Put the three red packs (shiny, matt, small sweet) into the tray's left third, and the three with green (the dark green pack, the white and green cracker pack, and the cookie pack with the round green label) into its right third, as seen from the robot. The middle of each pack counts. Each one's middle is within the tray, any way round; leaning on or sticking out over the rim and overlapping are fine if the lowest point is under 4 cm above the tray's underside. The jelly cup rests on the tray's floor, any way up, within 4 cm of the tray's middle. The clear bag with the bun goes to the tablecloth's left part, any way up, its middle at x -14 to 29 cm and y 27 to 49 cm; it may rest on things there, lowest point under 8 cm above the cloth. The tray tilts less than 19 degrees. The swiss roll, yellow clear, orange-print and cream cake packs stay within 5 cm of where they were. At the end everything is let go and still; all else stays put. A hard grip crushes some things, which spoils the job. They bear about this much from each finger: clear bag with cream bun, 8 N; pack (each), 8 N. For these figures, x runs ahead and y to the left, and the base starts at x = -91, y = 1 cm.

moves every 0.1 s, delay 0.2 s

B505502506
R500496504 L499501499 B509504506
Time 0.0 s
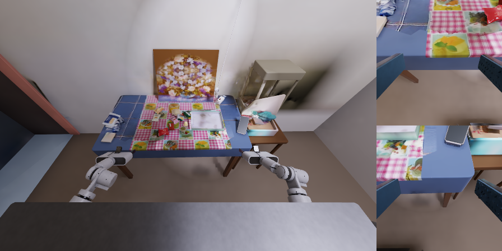C548 R606693366499567574600501500094e609640239 L400694365499568574600501500094e395640238 E500548

R500496504 B514506506
R500498502 B516508508
R500497502 B517508508
R500497502 B517508509
B517508509
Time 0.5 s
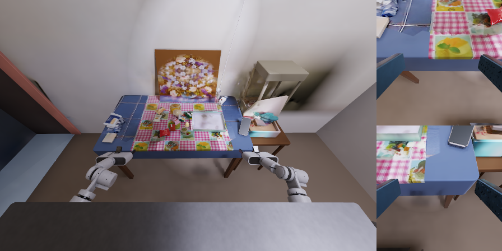C548 R602694368499567574600501500094e605640240 L395694366499568574600501501094e391640238 E500548

B518508509
B518509509
B518509508
B517509508
B517508508
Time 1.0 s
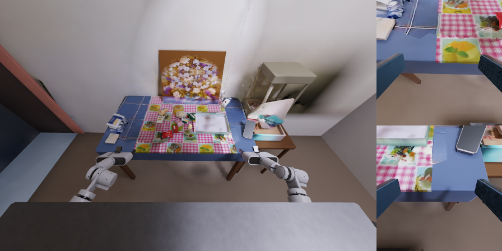C548 R601692368499567574600501500094e603639239 L394693367500568574600501500094e390639239 E500548

B517508509
B517508509
B518508509
B518508509
B518508508
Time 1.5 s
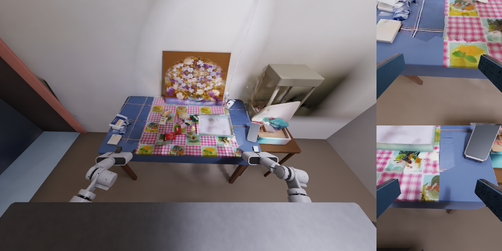C548 R601694368499567574600501501094e605640240 L395694365499568574600501501094e391640237 E500548

B517508508
B517509509
B517509509
B517509509
B518508509
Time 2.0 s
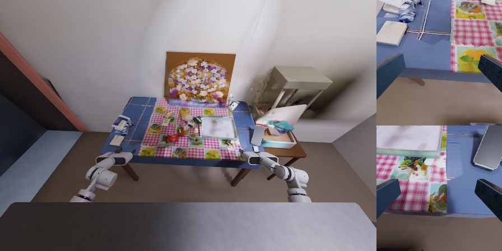C548 R603694370498567574600501501094e608641242 L396694366498568574600501502094e394641238 E500548

B518508508
B518508508
B517508509
B517508509
B517508509
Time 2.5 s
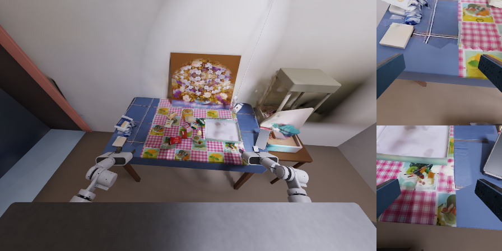C548 R598695371499567574600501500094e601641243 L391695369499568574600501501094e387641241 E500548

B517508508
B518508508
B518508508
B518508509
B517509509
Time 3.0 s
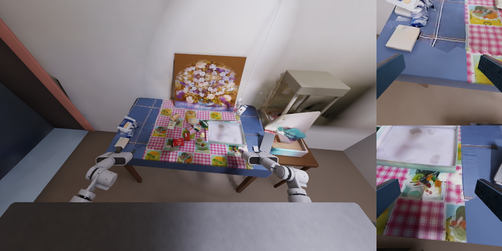C548 R603694368500567574600501499094e605640240 L396694368500568574600501500094e391640240 E500548

B517509509
B517509509
B518508508
B518508508
B518508508
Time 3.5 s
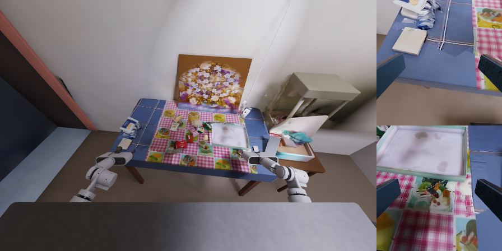C548 R604698370499567574600501500094e607644241 L397698368499568574600501500094e393644240 E500548

B517508509
B517508509
B517508509
B517508509
B518508508
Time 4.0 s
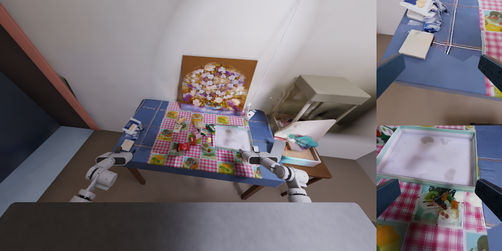C548 R604695369499567574600501500094e608641240 L397695366499568574600501501094e394641238 E500548

B518508508
B518508508
B517508509
B517508509
B517508509
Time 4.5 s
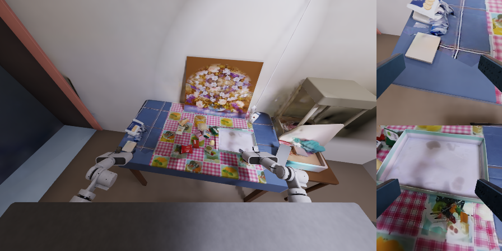C548 R600695368498567574600501501094e604641240 L393695364499568574600501501094e390641236 E500548

B517508509
B518508508
B518508508
B518508508
B518508509
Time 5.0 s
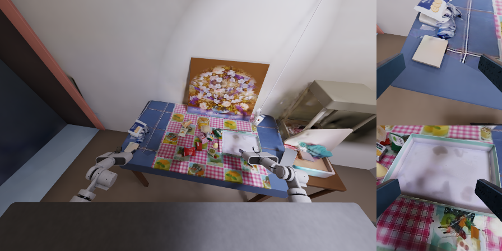C548 R604694366499567574600501500094e607640238 L397694364499568574600501501094e394640236 E500548

B517508509
B517508509
B517508509
B517508508
B518509508
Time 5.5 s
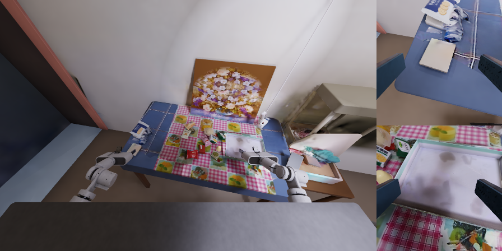C548 R604691364499567574600501500094e607637236 L397691362499568574600501501094e393637235 E500548

B518509508
B518508508
B518508509
B517508509
B517508509
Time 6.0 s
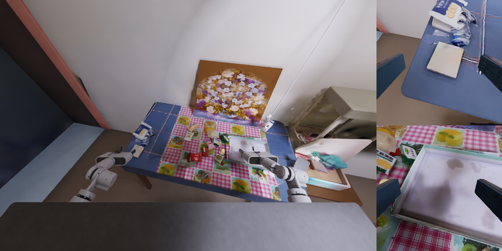C548 R602693367499567574600501500094e605639238 L395693365499568574600501500094e391639237 E500548

B517508509
B518508508
B518508508
B518508508
B518508509
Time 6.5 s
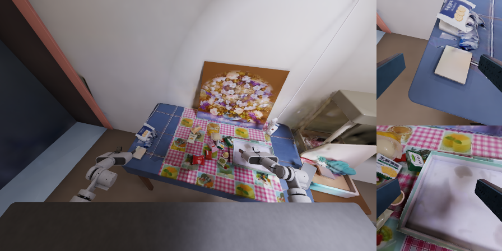C547 R600691371500567574600501498094e601638242 L393691372500568574600501499094e387638244 E500548

B517508509
B517508509
B517508509
B518508508
B518508508
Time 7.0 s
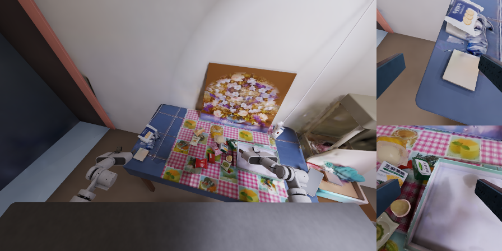C549 R602695367499567574600501501094e606641239 L396695364499568574600501501094e392641236 E500548

B518508509
B518508509
B517508509
B517508508
B517508508
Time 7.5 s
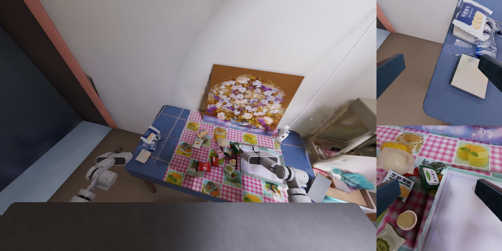C548 R600693369499567574600501501094e604639240 L393693366499568574600501501094e390640238 E500548

B518508509
B518508509
B518508509
B518508508
B517508508
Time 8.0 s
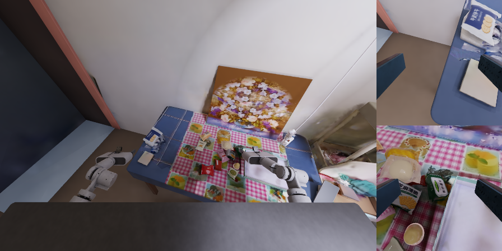C548 R600693368499567574600501500094e602640239 L393693367499568574600501500094e388640239 E500548

B517508509
B517508509
B518508509
B518508508
B518508508
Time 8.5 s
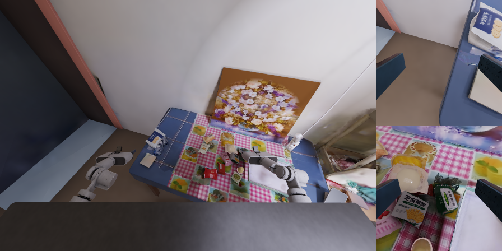C548 R601695365499567574600501501094e605642237 L395695362499568574600501501094e391642235 E500548

B518508509
B517508508
B517508509
B517508509
B518508508
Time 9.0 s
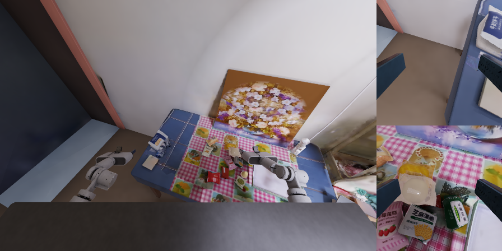C548 R608691366500567574600501499094e610638238 L401691366500568574600501500094e396638238 E500548

B518508508
B518508508
B518508509
B517508509
B513506506
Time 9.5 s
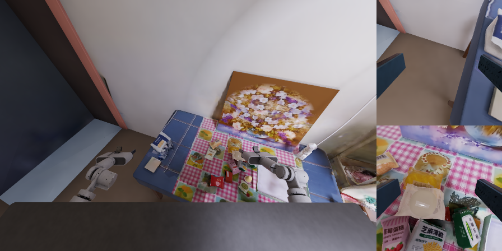C548 R603692366500567574600501499094e605638237 L396692366500568574600501500094e392639238 E500548

B508503504
hold
hold
hold
hold
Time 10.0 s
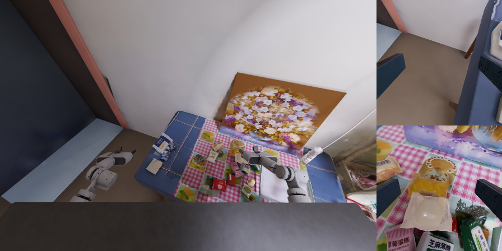C548 R605696369499567574600501500094e609643242 L398697367499568574600501501094e394643240 E500548

hold
R499500499497497497500
R499501498494494494500
R499500498490488489500
R497501497486483485500
R497499497483479484500
R497499496481476483500
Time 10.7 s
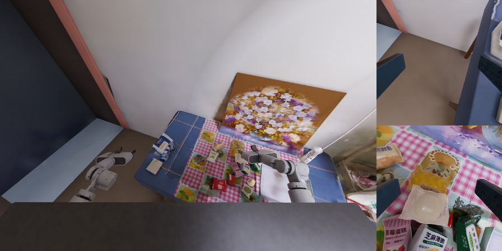C548 R603697368498580560596486523094e614639253 L398697367499568574600501500094e394643240 E500548

R498498497482474485469
R498498497482473488469
R498501497482473490480
R497503497481472491493
R496510497483474494500
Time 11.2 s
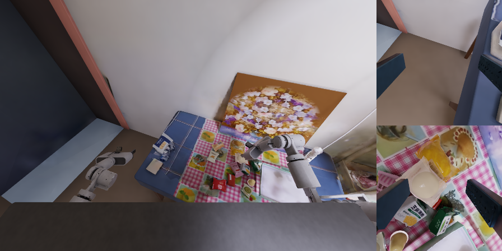C548 R602698365497595530569480569067e621631275 L398697367499568574600501500094e394643240 E500548

R496516498485476497500
R497515498489483498500
R498510499493490499500
R498505500497495500500
hold
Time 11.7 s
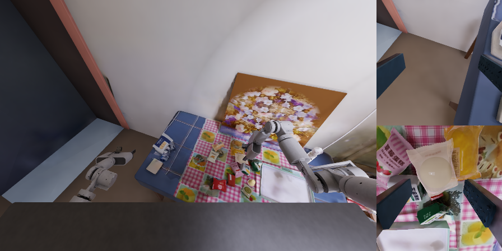C548 R602705363498600503536498593064e618620292 L398697367499568574600501501094e394643239 E500548

hold
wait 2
R498500501500497500500
R496501500500494500500
R495510500500493499500
R494517501500492499500
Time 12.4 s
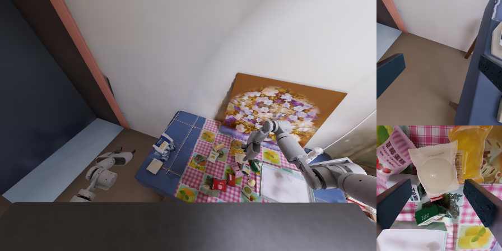C548 R601705363498600503531498595064e617619294 L398697367499568574600501500094e394643240 E500548

R495518502500496500500
R498519501
R499514500
R500509501
R500505501500500500491
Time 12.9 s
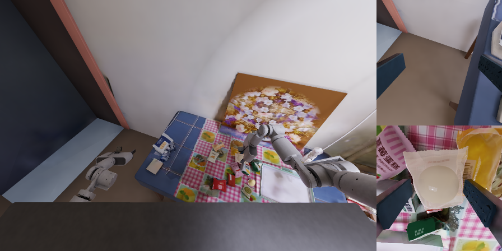C548 R599714364498600504525497597064e614618295 L398697367499568574600501500094e394643240 E500548

R499502500500500500491
R500500500500500500495
hold
R500495500
R500491500
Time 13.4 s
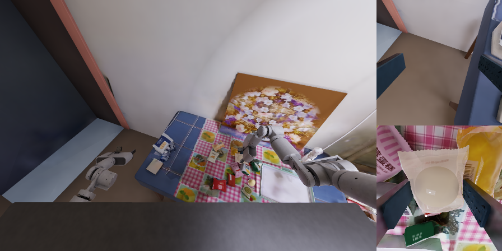C548 R599715364498600504525497597058e613618296 L398697367499568574600501500094e394643240 E500548

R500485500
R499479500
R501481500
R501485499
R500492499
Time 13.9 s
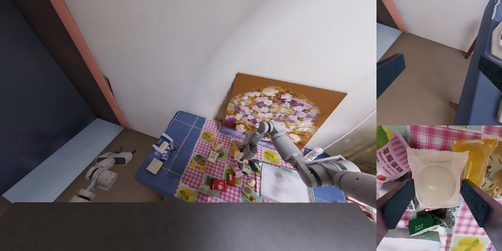C548 R598706364497600504524497597056e614618295 L398697367499568574600501500094e394643240 E500548

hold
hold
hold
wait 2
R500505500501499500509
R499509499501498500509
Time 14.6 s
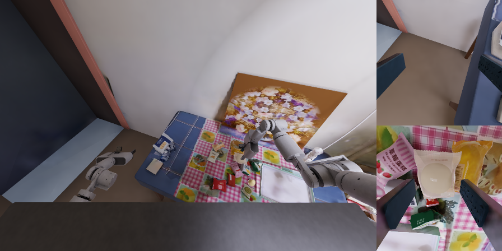C548 R598705364497600504524497597056e615618295 L398697367499568574600501500094e394643240 E500548

R499515499
R499519500501499501500
R499518501
R500517501
R499511501
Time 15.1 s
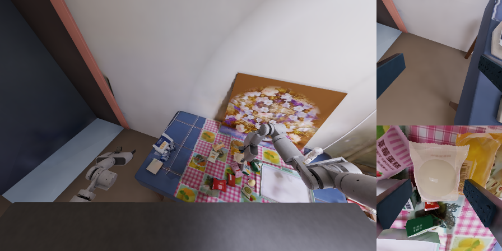C548 R599713363497600505523496597064e615619294 L398697367499568574600501500094e394643240 E500548

R499506500
R499503501500500500491
R500502501500500500491
R500501500501500500495
hold
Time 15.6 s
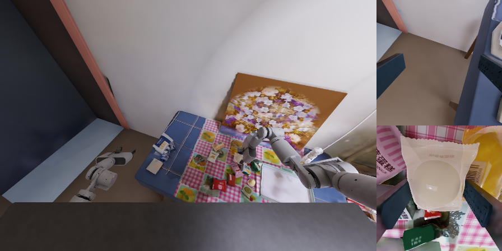C548 R599717363497600505523496597057e613619295 L398697367499568574600501500094e394643240 E500548

hold
hold
hold
R500495500
R500490500499499500500
R500484500
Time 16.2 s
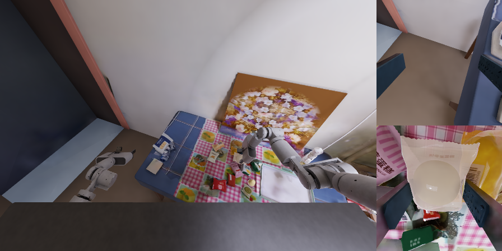C548 R597716364496600506522495597056e613619294 L398697367499568574600501500094e394643240 E500548

R500478501
R500481500
R501486500
R501493500
hold
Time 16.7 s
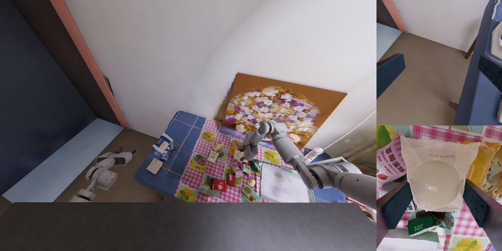C548 R597707364496600505521496598056e615619294 L398697367499568574600501500094e394643240 E500548

hold
hold
R492496498
R484492496
R468493493501500501500
R455495490501500502500
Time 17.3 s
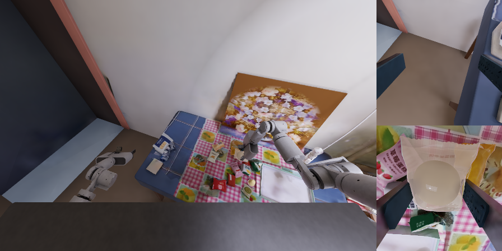C548 R596704364497600505522495597056e614620293 L398697367499568574600501500094e394643240 E500548

R446499487500499503500
R440502487500499503500
R438508486501500503500
R438514486501500503500
R439518486500499503500
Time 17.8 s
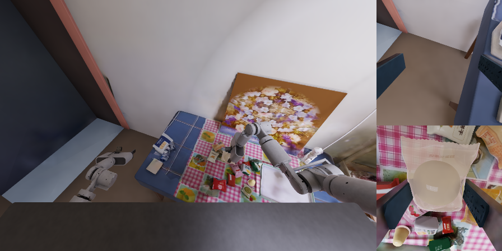C548 R563706356492599506522496597056e600623291 L398697367499568574600501500094e394643240 E500548

R439519487500499503500
R443517488501500503500
R449515488501500503500
R463511491
R476506495
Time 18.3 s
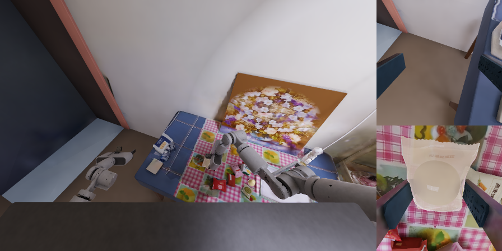C548 R536715350487599507522496597056e585624288 L398697367499568574600501500094e394643240 E500548

R488503498500500501522
R497501500500500501522
R500501500500500500512
hold
hold
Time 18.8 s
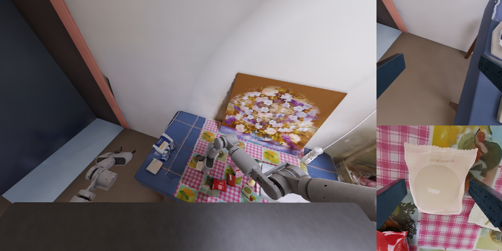C548 R529717348486599507522496597078e579622288 L398697367499568574600501500094e394643240 E500548

hold
R501491498
R503483496
R514475485499500498500
R525471474498500496500
R534486464497500494506
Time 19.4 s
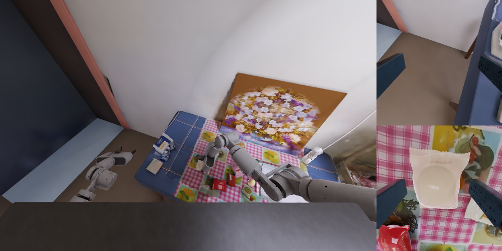C548 R531709346486599507522496597078e582625285 L398697367499568574600501501094e394643239 E500548

R539499458497500493506
R539512457496500494500
R538522459496500494500
R528518471498500496500
R518512481499500497500
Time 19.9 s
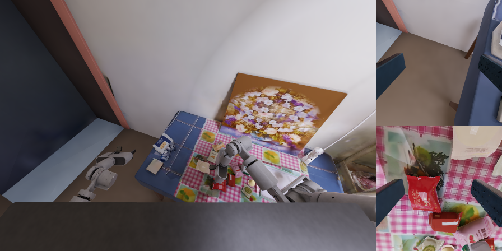C548 R550710325497600501522500598084e595633274 L398697367499568574600501500094e394643240 E500548

R509507491
R502502498
hold
hold
R500504500
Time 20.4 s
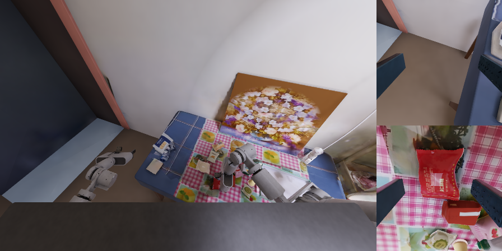C548 R555713320500600500522500598084e599636269 L398697367499568574600501500094e394643240 E500548

R500508500
R499514500
R499518499
R500517499
R500515500
R500510500
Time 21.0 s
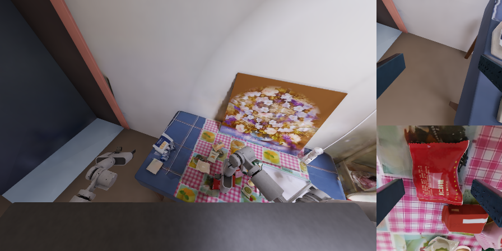C548 R556721320501600500523500597084e599636268 L398697367499568574600501500094e394643240 E500548

R500506500
R500504500499500500474
R499502500499500500474
R499500500500500501485
hold
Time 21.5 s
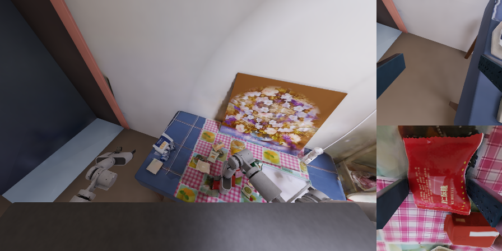C548 R556724319501600498523501597062e598636268 L398697367499568574600501500094e394643240 E500548

R500495500
R500491500
R500484500
R500479500
R500481500
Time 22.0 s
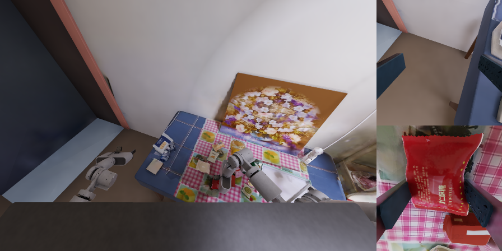C548 R555719319500600499522501598061e598636268 L398697367499568574600501500094e394643240 E500548

R500485500
R500493500
hold
hold
hold
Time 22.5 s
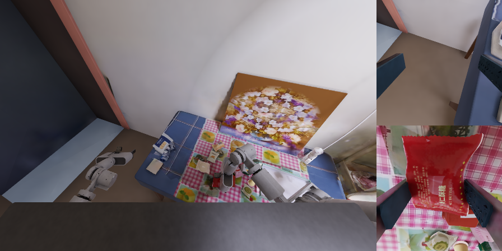C548 R554714320499600499522501598061e601636269 L398697367499568574600501500094e394643239 E500548

R510493499
R519486498500501500500
R536487495500503499500
R550488494500504499500
R560494492500504500500
R564499491500504500500
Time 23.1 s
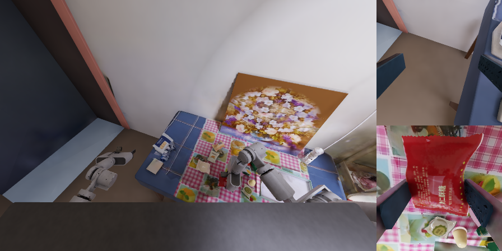C548 R569708319500600499526501597061e612636266 L398697367499568574600501501094e394643239 E500548

R566501491500504499500
R568501491500505500500
R567502491500505500500
R566503490500504499500
R563510491500504499500e543478481
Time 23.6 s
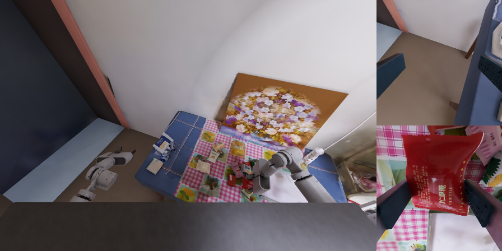C548 R608708313500600499535501594061e638630255 L398697367499568574600501500094e394643240 E500548

R560518491500504500500e536479483
R547521493500503500500
R534523494
R517520498
R505518499
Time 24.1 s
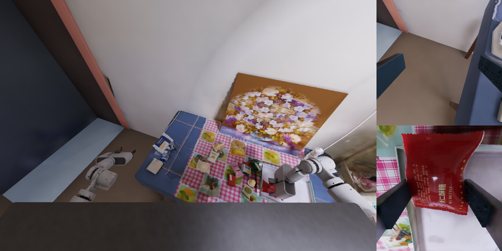C548 R632717310500600500539500592061e652624248 L398697368499568574600501500094e394643240 E500548

R500513500
R499508500
R499504500500501500510
R500501500500501500510
hold
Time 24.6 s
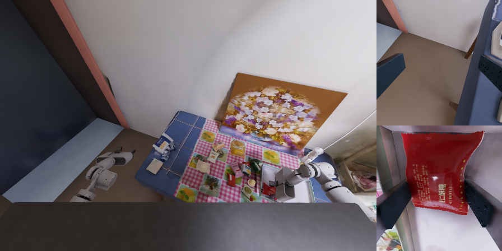C548 R634723309500600499540501592068e651625247 L398697367499568574600501500094e394643240 E500548

hold
hold
hold
R500492500
R500483500
R494474506
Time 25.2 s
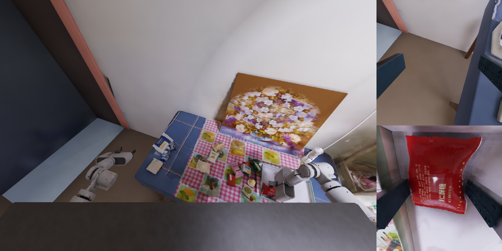C548 R632722310500600500540500592070e651625248 L398697367499568574600501500094e394643240 E500548

R491468512500499500500
R479477526500497500500
R470488538500496500500
R463494545500496500506
R459497551501496500506
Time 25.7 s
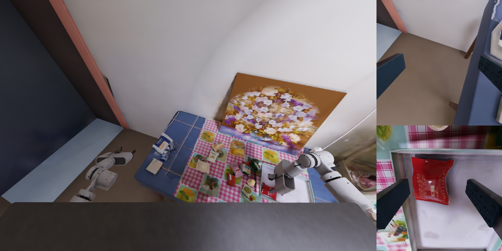C548 R625710320500600499537500593070e647624257 L398697367499568574600501500094e394643240 E500548

R459499548500496501500
R463498544500497501500
R473498532
R483499520501498500500
R492499510
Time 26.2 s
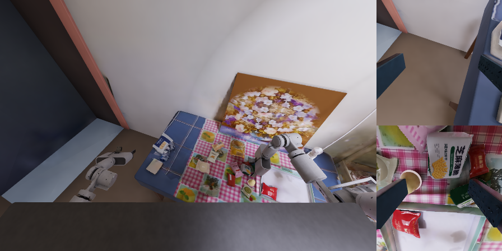C548 R606709344500600499531501595076e630626278 L398697367499568574600501501094e394643239 E500548

R498499503
hold
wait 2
R499505500
R498509500500498500500
R498514500
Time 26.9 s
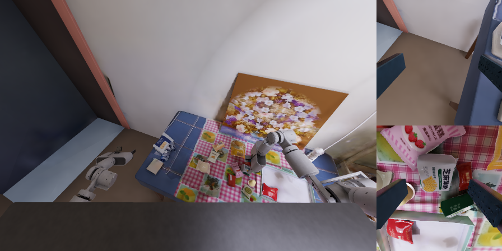C548 R605710345500600499531500595076e626625281 L398697367499568574600501500094e394643240 E500548

R498517501500498500500
R499517501
R499516500
R500511499
R500506500
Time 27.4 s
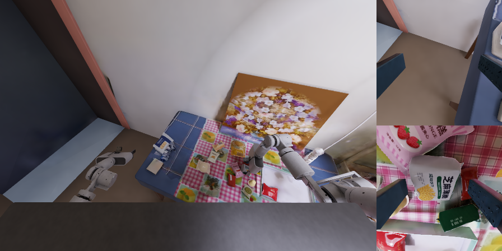C548 R605719345500600500528500596076e624626281 L398697367499568574600501500094e394643240 E500548

R499504499499500500482
R499502498500500500482
R499501498500500500491
R500499500
R500495500
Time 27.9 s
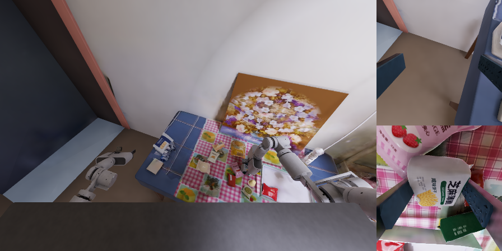C548 R604720345500600499527501596060e623627281 L398697367499568574600501500094e394643240 E500548

R500490500
R500484500
R500479500
R501481500
R501485500
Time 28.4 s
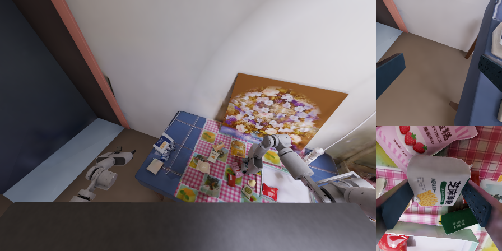C548 R603713344500600499527501596059e624626281 L398697367499568574600501500094e394643240 E500548

R500493500
hold
hold
hold
R510495498500506500500
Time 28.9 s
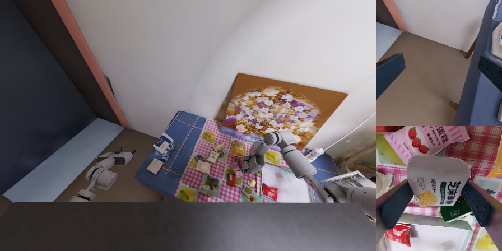C548 R603710345500600499527501596059e627626280 L398697367499568574600501500094e394643240 E500548

R519491495501511500500
R538493490501520499500
R553497485501528499500
R562498484501533500500
R565500482501535500500
R568501481501535499500
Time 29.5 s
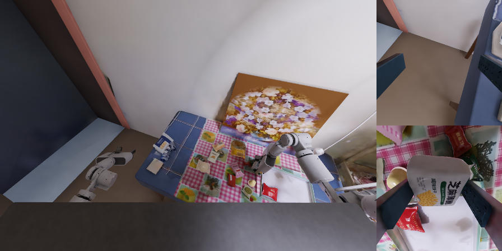C548 R625707340500600501566499575059e637626272 L398697367499568574600501500094e394643240 E500548

R567501482502535500500
R567500482502536500500
R567500482502536501500
R566505482502535501500
R564509483502534501500
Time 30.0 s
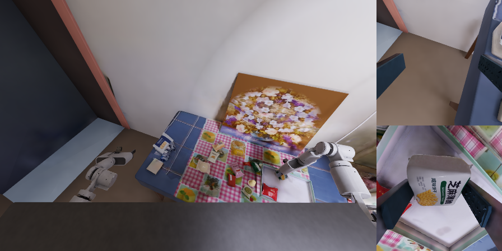C548 R664708329502600504600498509059e649624261 L398697367499568574600501500094e394643240 E500548

R552515487502528501500
R541520489502522500500
R523519494501513500500
R508518498500504500500
R502512500
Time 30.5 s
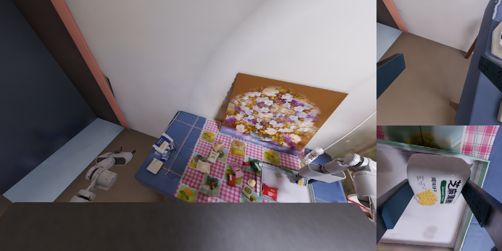C548 R687715322504600505595498468059e652622260 L398697368499568574600501500094e394643240 E500548

R500507500
R500504500500500500510
R500502500500500500510
hold
hold
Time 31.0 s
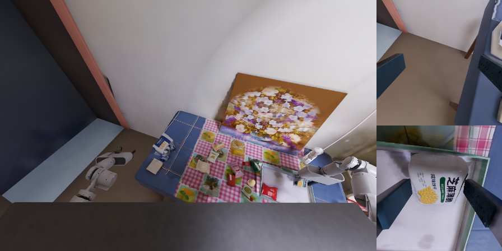C548 R688719323504600505595498468069e651622261 L398697367499568574600501500094e394643240 E500548

hold
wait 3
R499491500
R499482500
R488477505500506501500
R477475510500512501500
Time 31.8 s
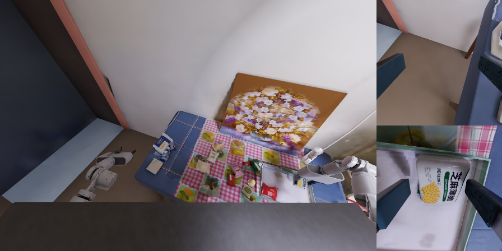C548 R686714324503600506594499466069e649624261 L398697367499568574600501500094e394643240 E500548

R460486517500519501500
R445497523501525502500
R437500526501527503500
R435500527501528503500
R435500528501528502472
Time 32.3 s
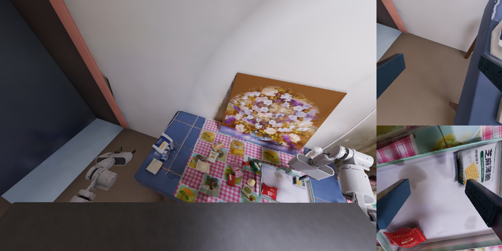C548 R661709335503600505570502428069e637628266 L398697367499568574600501500094e394643240 E500548

R434500528501528502472
R434499529501529503482
R434500529500529503494
R438502527500526503500
R441505525501525502500
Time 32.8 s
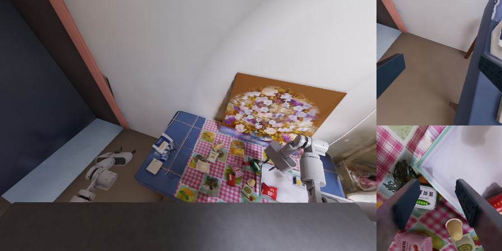C548 R629709348502600505525504403042e615632277 L398697367499568574600501500094e394643239 E500548

R457506518501518501500
R472506512500510501500
R488503506500505501500
R497500502
hold
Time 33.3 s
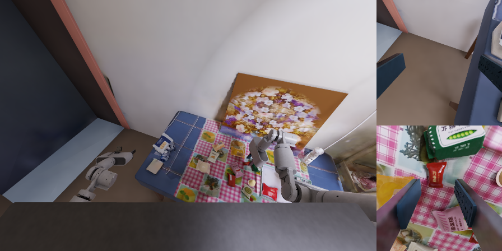C548 R609712357501600505495505400041e598629285 L398697367499568574600501501094e394643239 E500548

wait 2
R500505500500501500500
R501509500500502500500
R500515500499502500500
R500519500
R500518501
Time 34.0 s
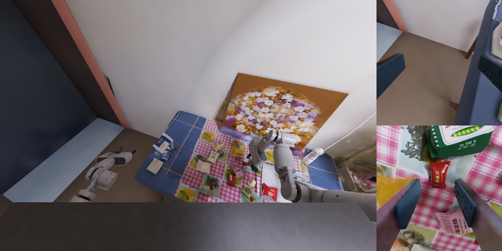C548 R609717356501600504494504400041e598629286 L398697367499568574600501500094e394643240 E500548

R501516502
R501511501
R500507500
R500504501500501500479
R500502502500501500479
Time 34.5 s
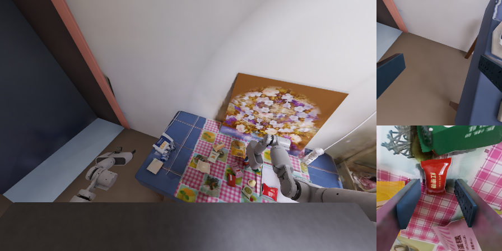C548 R608724357500600504494504400041e598628287 L398697367499568574600501500094e394643240 E500548

R501500502501500500489
hold
R500495500
R500491500
R500484500
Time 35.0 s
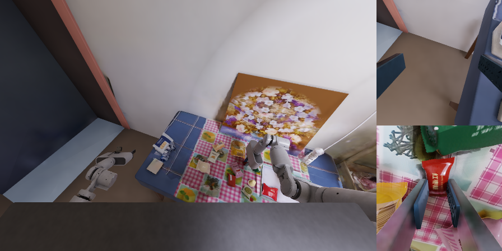C548 R609723358501600506493506400021e598627288 L398697367499568574600501500094e394643240 E500548

R499479499
R500482499
R500486500
R500492500
R500498500
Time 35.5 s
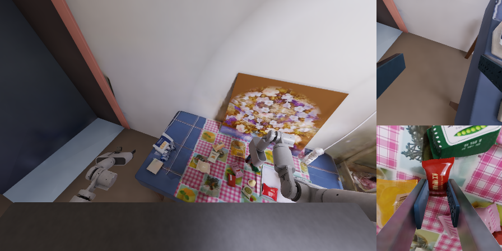C548 R610714358501600506492506400021e598628287 L398697367499568574600501500094e394643240 E500548

hold
hold
R502496497499501500500
R504493494
R515493483499505501500
R525495471499509501500
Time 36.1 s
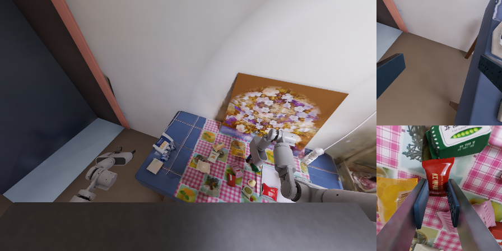C548 R611711356500600505491505401021e599630283 L398697367499568574600501501094e394643239 E500548

R534499461498511500500
R539502456497513500500
R539509455497513501500
R538514457498512501500
R529519465498510500500
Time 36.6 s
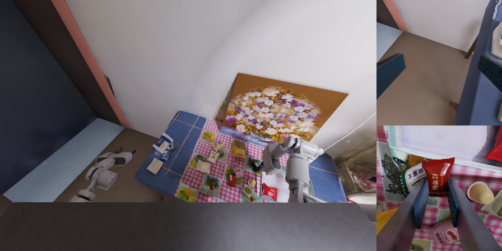C548 R629713335499600501469501405021e604636272 L398697367499568574600501500094e394643240 E500548

R521520475499507500500
R512518487499504500500
R504515496
R501510499
R500507500
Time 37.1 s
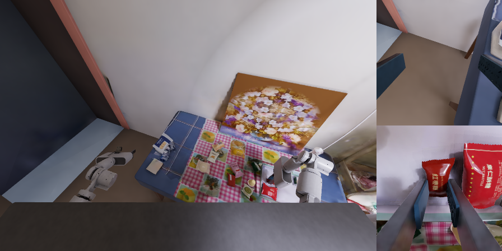C548 R637721325499600499460498408021e608639265 L398697368499568574600501500094e394643240 E500548

R500504500500500500510
R500501500500500500510
hold
hold
hold
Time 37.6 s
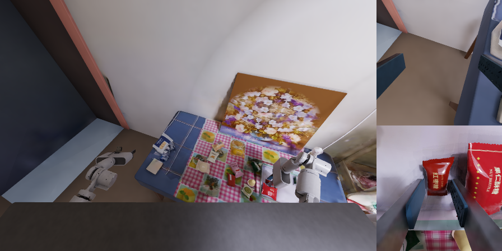C548 R637723325499600499460499408031e608639265 L398697367499568574600501500094e394643240 E500548

hold
R499493500500499500500
R498485499500498500500
R489475496500490500500
R480469493500482500500
R471478490500475500500
R465488488500470500500
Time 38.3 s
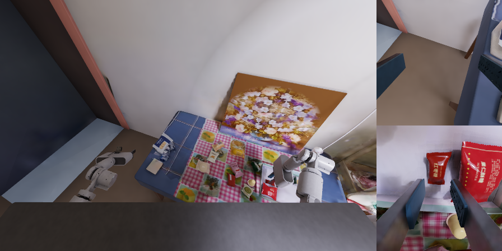C548 R631712324500600500479500402031e608640261 L398697367499568574600501500094e394643240 E500548

R463494487500467500540
R462499486500466500540
R461501486500466500536
R462501486500466500522
R465504487500469500509
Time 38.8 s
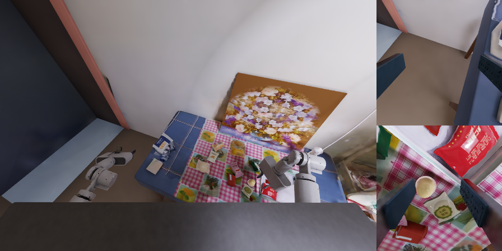C548 R612710318500600500537500407069e607642252 L398697367499568574600501500094e394643240 E500548

R468507488500472500500
R478507492500480500500
R486506496500488500500
R493503498500494500500
Re506499501
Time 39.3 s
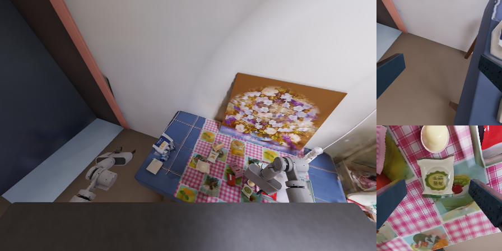C548 R597712312499600500574500432078e609642247 L398697367499568574600501500094e394643240 E500548

Re506499501
hold
hold
hold
R501504500
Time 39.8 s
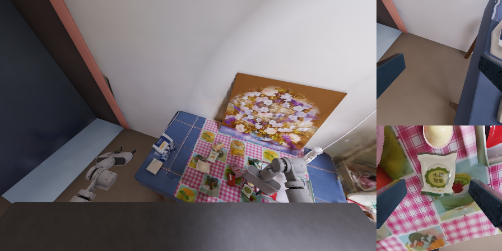C548 R597713312500600499575500434078e610642246 L398697367499568574600501500094e394643240 E500548

R501509500
R500514500
R500518500
R500518500
R500516500
R500511500
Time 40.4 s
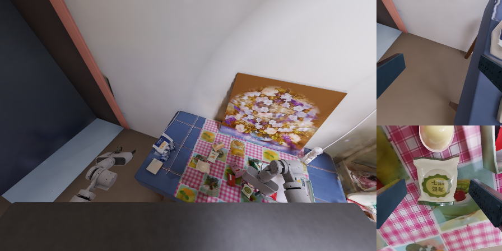C548 R599720312500600500575500433078e610642246 L398697367499568574600501500094e394643240 E500548

R500507500
R499504500500500500474
R499502500500500500474
R500500500500500500484
R500499500500500500495e505499502
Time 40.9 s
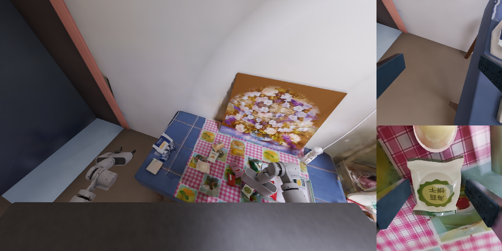C548 R599724312500600500575500433056e609642246 L398697367499568574600501500094e394643240 E500548

R500495500e506499503
R500491500
R501484500
R500479500
R500481500
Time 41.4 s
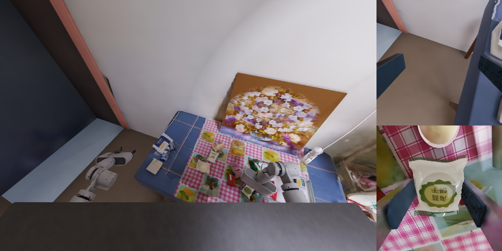C548 R597719312500600499575500434053e610642246 L398697367499568574600501500094e394643240 E500548

R501485500
R501492500
hold
hold
hold
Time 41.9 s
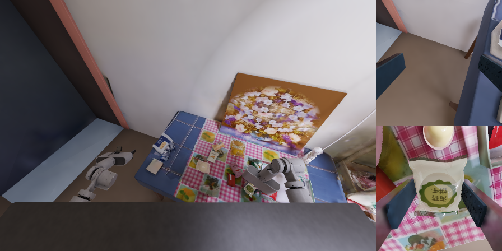C548 R597714312500600499575500434053e612642246 L398697367499568574600501500094e394643239 E500548

R508496498500504500500
R517492496500508500500
R533493491500516500500
R546495486499522500500
R555498483499525500500
R560500482500528500500
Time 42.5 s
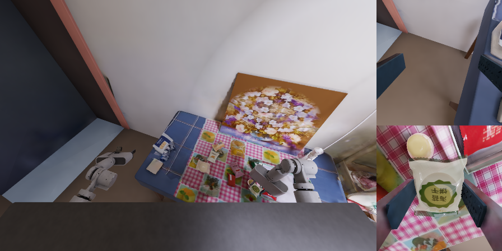C548 R611711309499600499558500418053e615642243 L398697367499568574600501501094e394643239 E500548

R561501481500529500500
R561500481500529500500
R561500482500529500500
R562500483500529499500
R558506483500528500500
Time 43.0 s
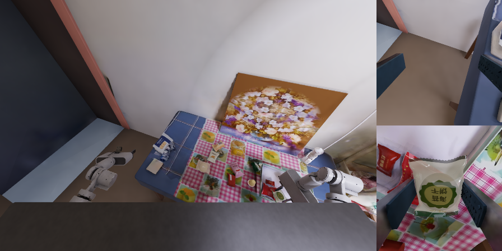C548 R644711299499600499506499400053e623641237 L398697367499568574600501500094e394643240 E500548

R556512484500526500500
R544516488500521500500
R533519491500516500500
R518518495500508500500
R506516498
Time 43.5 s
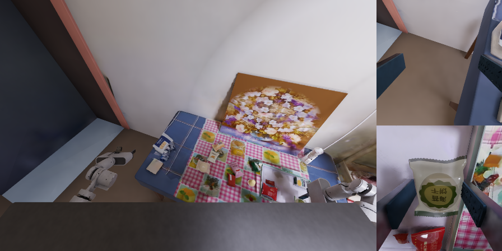C548 R670718291499600499463499407053e628639238 L398697367499568574600501500094e394643240 E500548

R501511500
R500506501
R500503501500500500510
R500501500500500500510
hold
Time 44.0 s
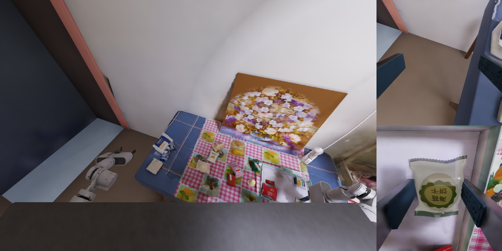C548 R672723291499600499460499408061e629639240 L398697367499568574600501500094e394643240 E500548

hold
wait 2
R500492500
R500484500
R494475504
R487468507
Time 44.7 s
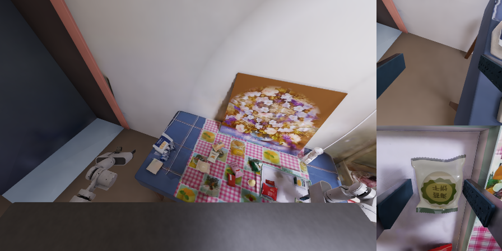C548 R672718291499600499461499408063e628640240 L398697367499568574600501500094e394643240 E500548

R472477514
R459488521
R450495526
R445499529
R443500530500500500487
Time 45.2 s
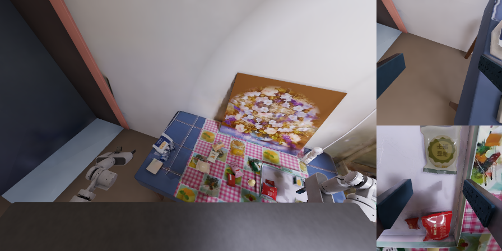C548 R656709300500600499461500408063e622641244 L398697367499568574600501500094e394643240 E500548

R444500530500500500487
R443500530500500500494
R443500529
R448502528
R452506526
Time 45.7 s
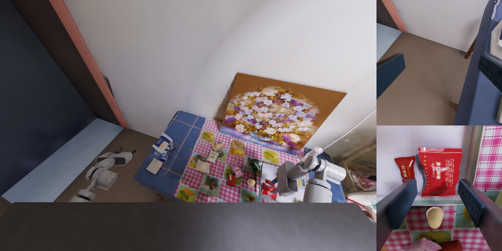C548 R623710317500600499460499408051e604642254 L398697367499568574600501500094e394643239 E500548

R466507518
R477506511
R489503505
R497500502
hold
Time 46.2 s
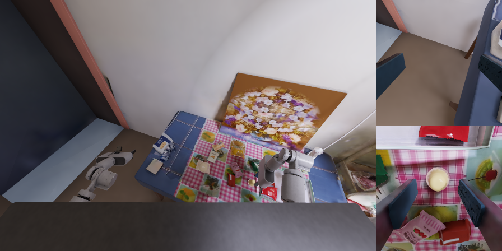C548 R609713324500600499461499408051e594641259 L398697367499568574600501501094e394643239 E500548

hold
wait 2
R500504500
R500507501
R500512501
R499515501
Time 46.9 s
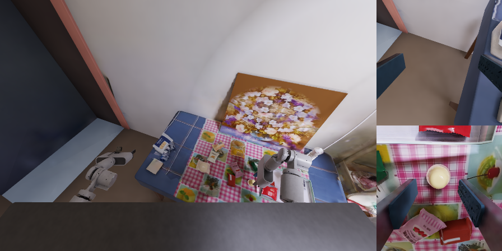C548 R609714324500600499461499408051e594641259 L398697367499568574600501500094e394643240 E500548

R499514500
R500513500
R500510500
R500506500
R500503500501500500477
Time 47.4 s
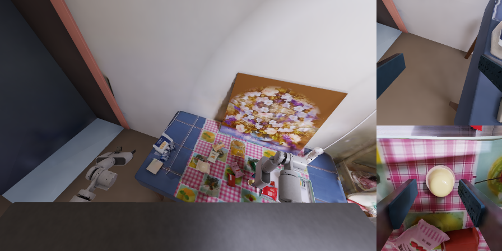C548 R609721325500600499461499408051e594641259 L398697367499568574600501500094e394643240 E500548

R500502500500500500476
R500501499500500500487
hold
R500495499
R500491500
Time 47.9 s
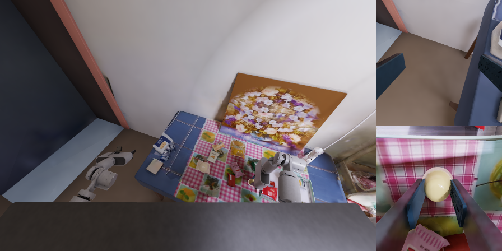C548 R609722325501600500461500408029e594641259 L398697367499568574600501500094e394643240 E500548

R500484500
R500478500
R500482500
R500486500
R500492500
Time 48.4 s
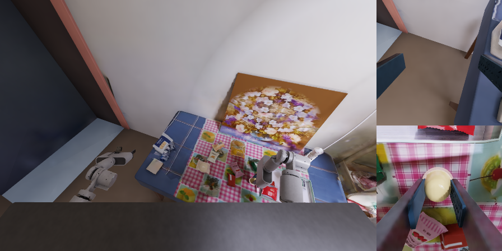C548 R609714324501600500460500408029e594641259 L398697367499568574600501500094e394643240 E500548

hold
hold
hold
R510496498500495500500
R519491496500491500500
R537493493500484500500
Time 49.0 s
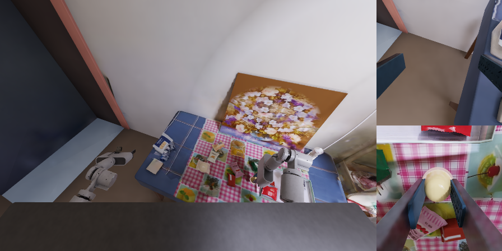C548 R609711325499600500464500407029e598641259 L398697367499568574600501501094e394643239 E500548

R552496491500477500500
R562502490500474500500
R565509488500472500500
R564516488500473499500
R561520489500474499500
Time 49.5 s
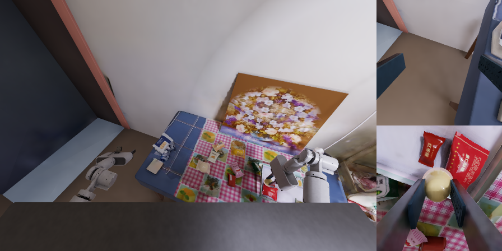C548 R636711319499600500507500400029e618639256 L398697367499568574600501500094e394643240 E500548

R547518491500480500500
R534517493499486500500
R518511498500493499500
R504507500
R500504500500500500510
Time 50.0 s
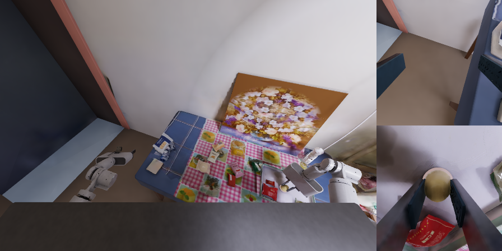C548 R659721315500600499540499408029e635635253 L398697367499568574600501500094e394643240 E500548

R500502500500500500510
hold
hold
hold
hold
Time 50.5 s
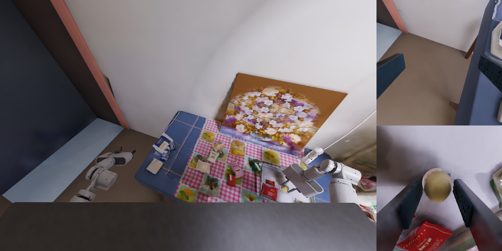C548 R659721315500600499540499408038e635635252 L398697367499568574600501500094e394643240 E500548

R499491500
R499483500
R485481501500494501500
R472481504500489500500
R454490506500484500500
R441498508500480500500
R434500508500477500500
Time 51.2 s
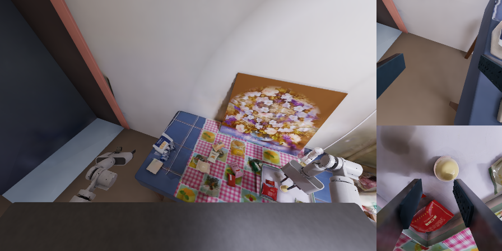C548 R648713317501600500553499415038e633635252 L398697367499568574600501500094e394643240 E500548

R432499510500476500500
R431500510500476501533
R431500510500476501533
R431499509500477500522
R430499510501476500508
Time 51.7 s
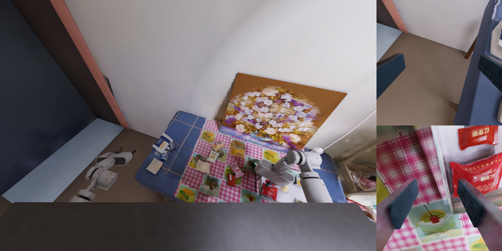C548 R607713322500600499587499451067e620638257 L398697367499568574600501500094e394643240 E500548

R435499510501478500500
R439499509500480500500
R456499507500485500500
R471499505500490501500
R487499502500495500500
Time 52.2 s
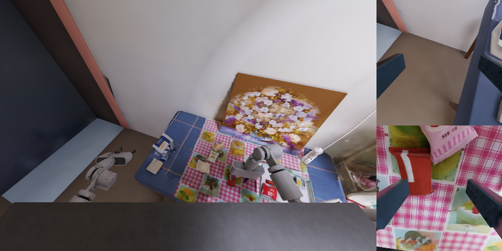C548 R578713325500600499599500483071e608638264 L398697367499568574600501501094e394643239 E500548

R496499501
hold
hold
hold
R500502501500504500500
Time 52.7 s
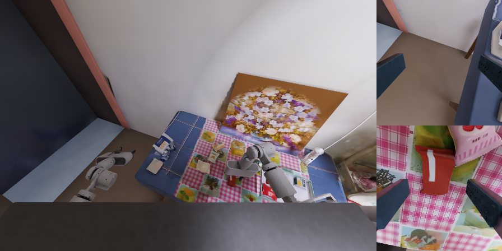C548 R576713326500600499599499488071e604637266 L398697367499568574600501500094e394643240 E500548

R499504502500507500500
R498511502500508500500
R498517502500507501500
R499519501500504501500
R500519500
R499513500
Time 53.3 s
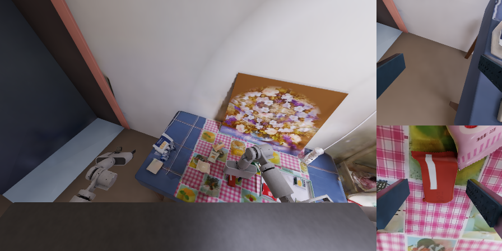C548 R575719328500600499597500476071e602638266 L398697367499568574600501500094e394643240 E500548

R499508500
R500505500500500500473
R500502500500500500473
R500500500500500500484
R500500500500500500495
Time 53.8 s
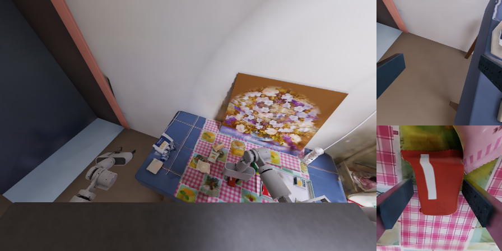C548 R575724327500600499597500475048e601638265 L398697367499568574600501500094e394643240 E500548

R500495500
R500490500
R500484500
R500479500
R500482500
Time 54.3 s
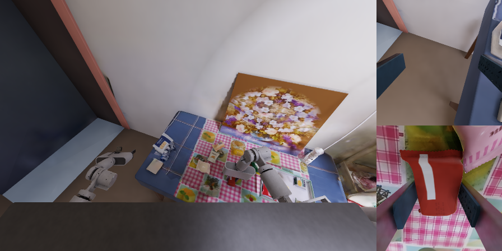C548 R574720327499600499597500476046e601638265 L398697367499568574600501500094e394643240 E500548

R501486500
R500493500
hold
hold
hold
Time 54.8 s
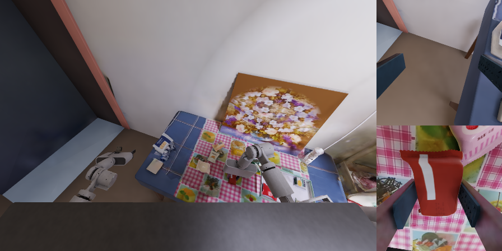C548 R574714327499600499597501476046e603638266 L398697367499568574600501500094e394643239 E500548

R510495501
R520491503500502500500
R539493506500504499500
R554496508500505499500
R563498509500507500500
R566499509500507500500
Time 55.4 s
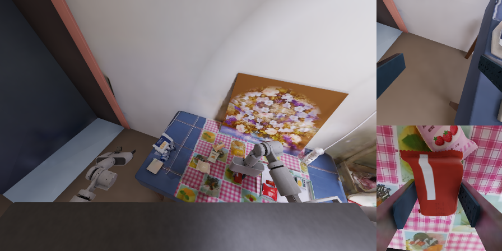C548 R589710330500600500596500471046e611637267 L398697367499568574600501500094e394643240 E500548

R568500509500507500500
R568500510500507500500
R568504510500507499500
R566510509500507499500
R554515508500506500500
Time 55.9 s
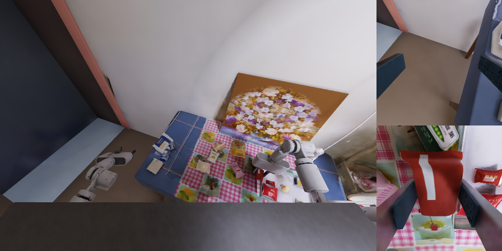C548 R625712335500600499591500459046e627633268 L398697367499568574600501500094e394643240 E500548

R543519507500505500500
R524519504
R509517502
R502512501
R500508500
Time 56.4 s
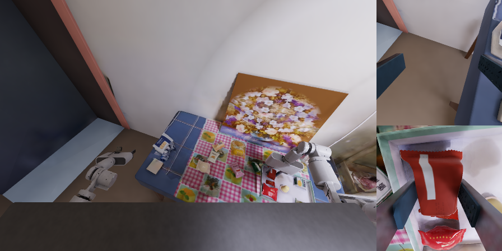C548 R645721337500600499588499452046e633628272 L398697367499568574600501500094e394643240 E500548

R500504500500500500510
R500501501500500500510
R500501500
hold
hold
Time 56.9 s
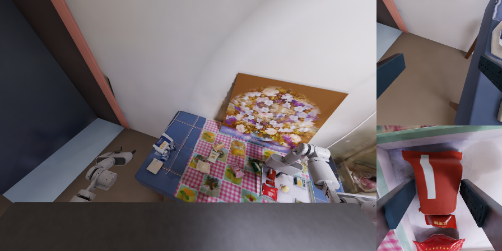C548 R646723338500600499588499452055e633628273 L398697367499568574600501500094e394643240 E500548

hold
R500491500
R500483500
R493476503500495500500
R487470508500489500500
R476481514500480500510
R467492520500473500511
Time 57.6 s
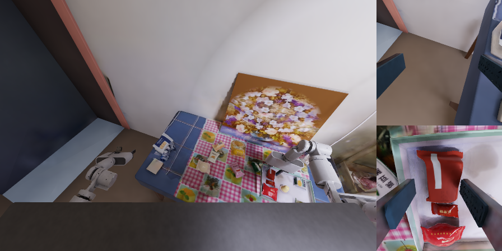C548 R642713339500600499591500459055e633627274 L398697367499568574600501500094e394643240 E500548

R464496523500471500500
R464498523500471500500
R473499518501479500500
R481499512501487500500
R491500505500493500500
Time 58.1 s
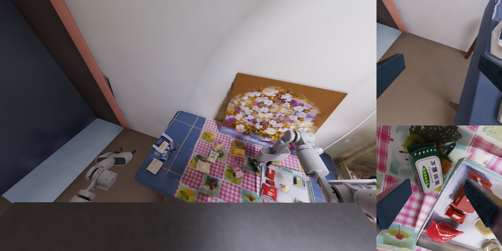C548 R625710351500600500600500509066e629624282 L398697367499568574600501501094e394643239 E500548

R498500501
hold
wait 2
R500505500500499500500
R499510500500498500500
R499516500500497500500
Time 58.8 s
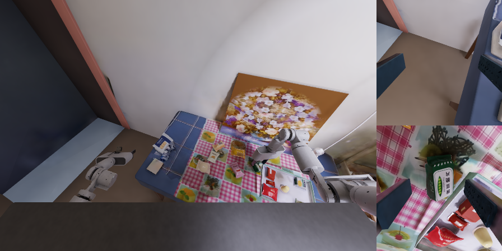C548 R623711351500600499599500515066e626624284 L398697367499568574600501500094e394643240 E500548

R499521501
R499520501
R500518500
R500512500
R500507501
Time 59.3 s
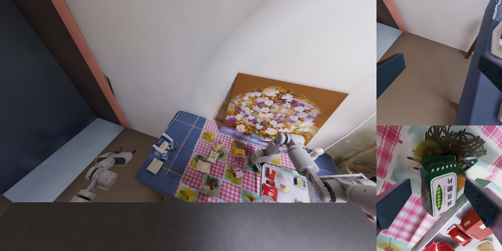C548 R623722351501600499598500518066e624624285 L398697367499568574600501500094e394643240 E500548

R501504501500500500481
R502502500500500500481
R501500500500500500490
hold
R500495501
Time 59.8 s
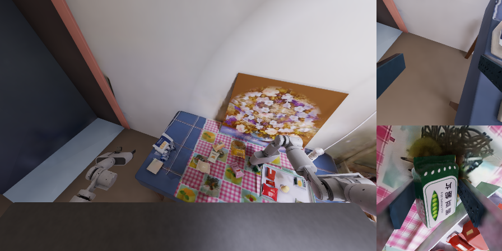C548 R624724351501600499598500518049e623623286 L398697367499568574600501500094e394643240 E500548

R500491501
R501484500
R501479500
R501481500
R500485499
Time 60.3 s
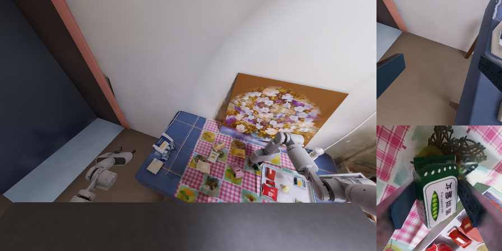C548 R622717352500600500598500519048e624623286 L398697367499568574600501500094e394643240 E500548

R500493500
hold
hold
hold
hold
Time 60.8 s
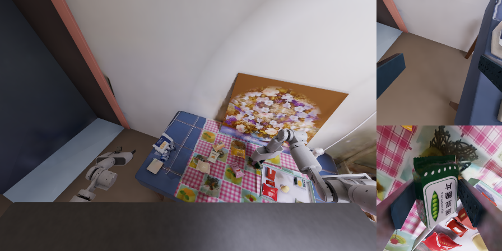C548 R623713352500600500598500518048e629624282 L398697367499568574600501500094e394643239 E500548

R507495494500502500500
R515491488500504500500
R530494478500507500500
R542496469500511500500
R550499462499513500500
R553500460499514500500
R555501460500515500500
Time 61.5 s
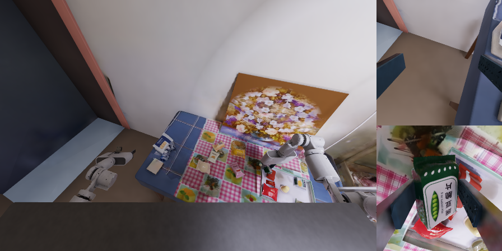C548 R642710337500600500600500500048e640625270 L398697367499568574600501500094e394643240 E500548

R554502458499514500500
R555501459499514500500
R554501459500514500500
R547505464500513499500
R541511469499511499500
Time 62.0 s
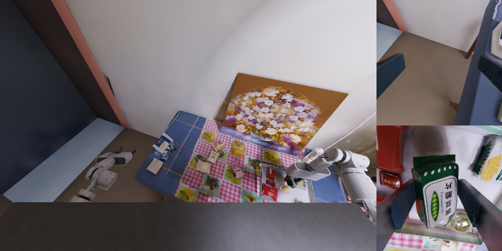C548 R668710318499600499597501475048e652623255 L398697367499568574600501500094e394643240 E500548

R527517480500507500500
R514520489500504500500
R505519495
R501517500
R500512501
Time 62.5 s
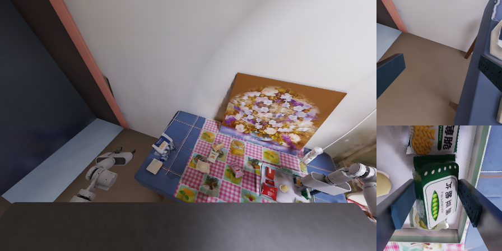C548 R682718308500600499593499463048e655622248 L398697367499568574600501500094e394643240 E500548

R499507500
R500503500500500500510
R500501500500500500510
hold
hold
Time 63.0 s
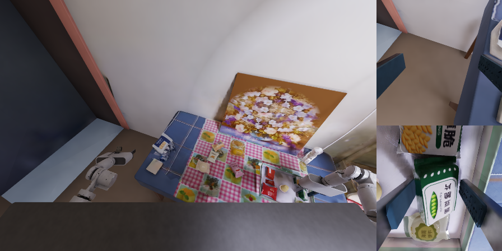C548 R682722308500600499593499463058e654623250 L398697367499568574600501500094e394643240 E500548

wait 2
R500494500
R500487500
R500475500
R501464500
R495458495
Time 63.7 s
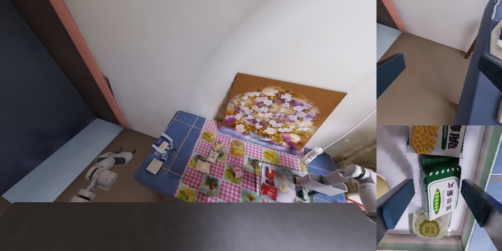C548 R681717309500600499593500463058e655622247 L398697367499568574600501500094e394643240 E500548

R488455489
R481459482500499500527
R476464479500499500527
R480476481499500500516
R486488487
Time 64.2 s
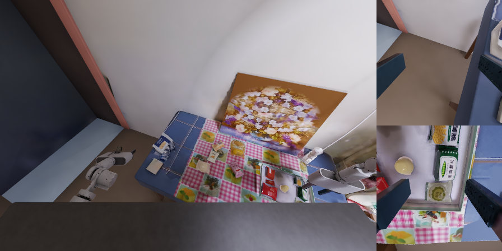C548 R672693302499600500593500463083e661618238 L398697367499568574600501500094e394643240 E500548

R493495494
R499499498
hold
hold
hold
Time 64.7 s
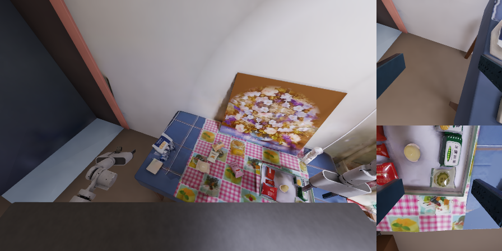C548 R670690300500600499593500463085e661618234 L398697367499568574600501500094e394643240 E500548

hold
hold
hold
hold
hold
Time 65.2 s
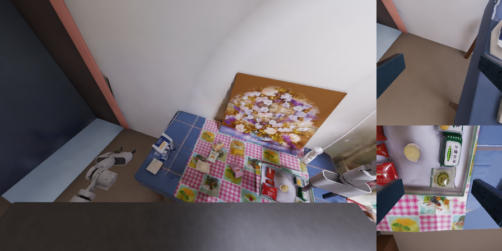C548 R670690300500600499593500463085e661618234 L398697367499568574600501500094e394643240 E500548

hold
hold
hold
hold
hold
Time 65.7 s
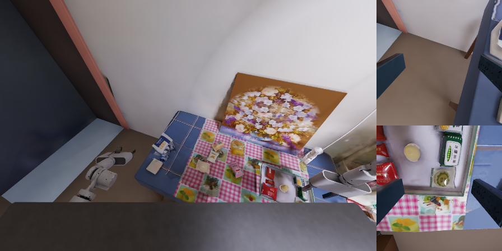C548 R670690300500600499593500463085e661618234 L398697367499568574600501500094e394643240 E500548

done
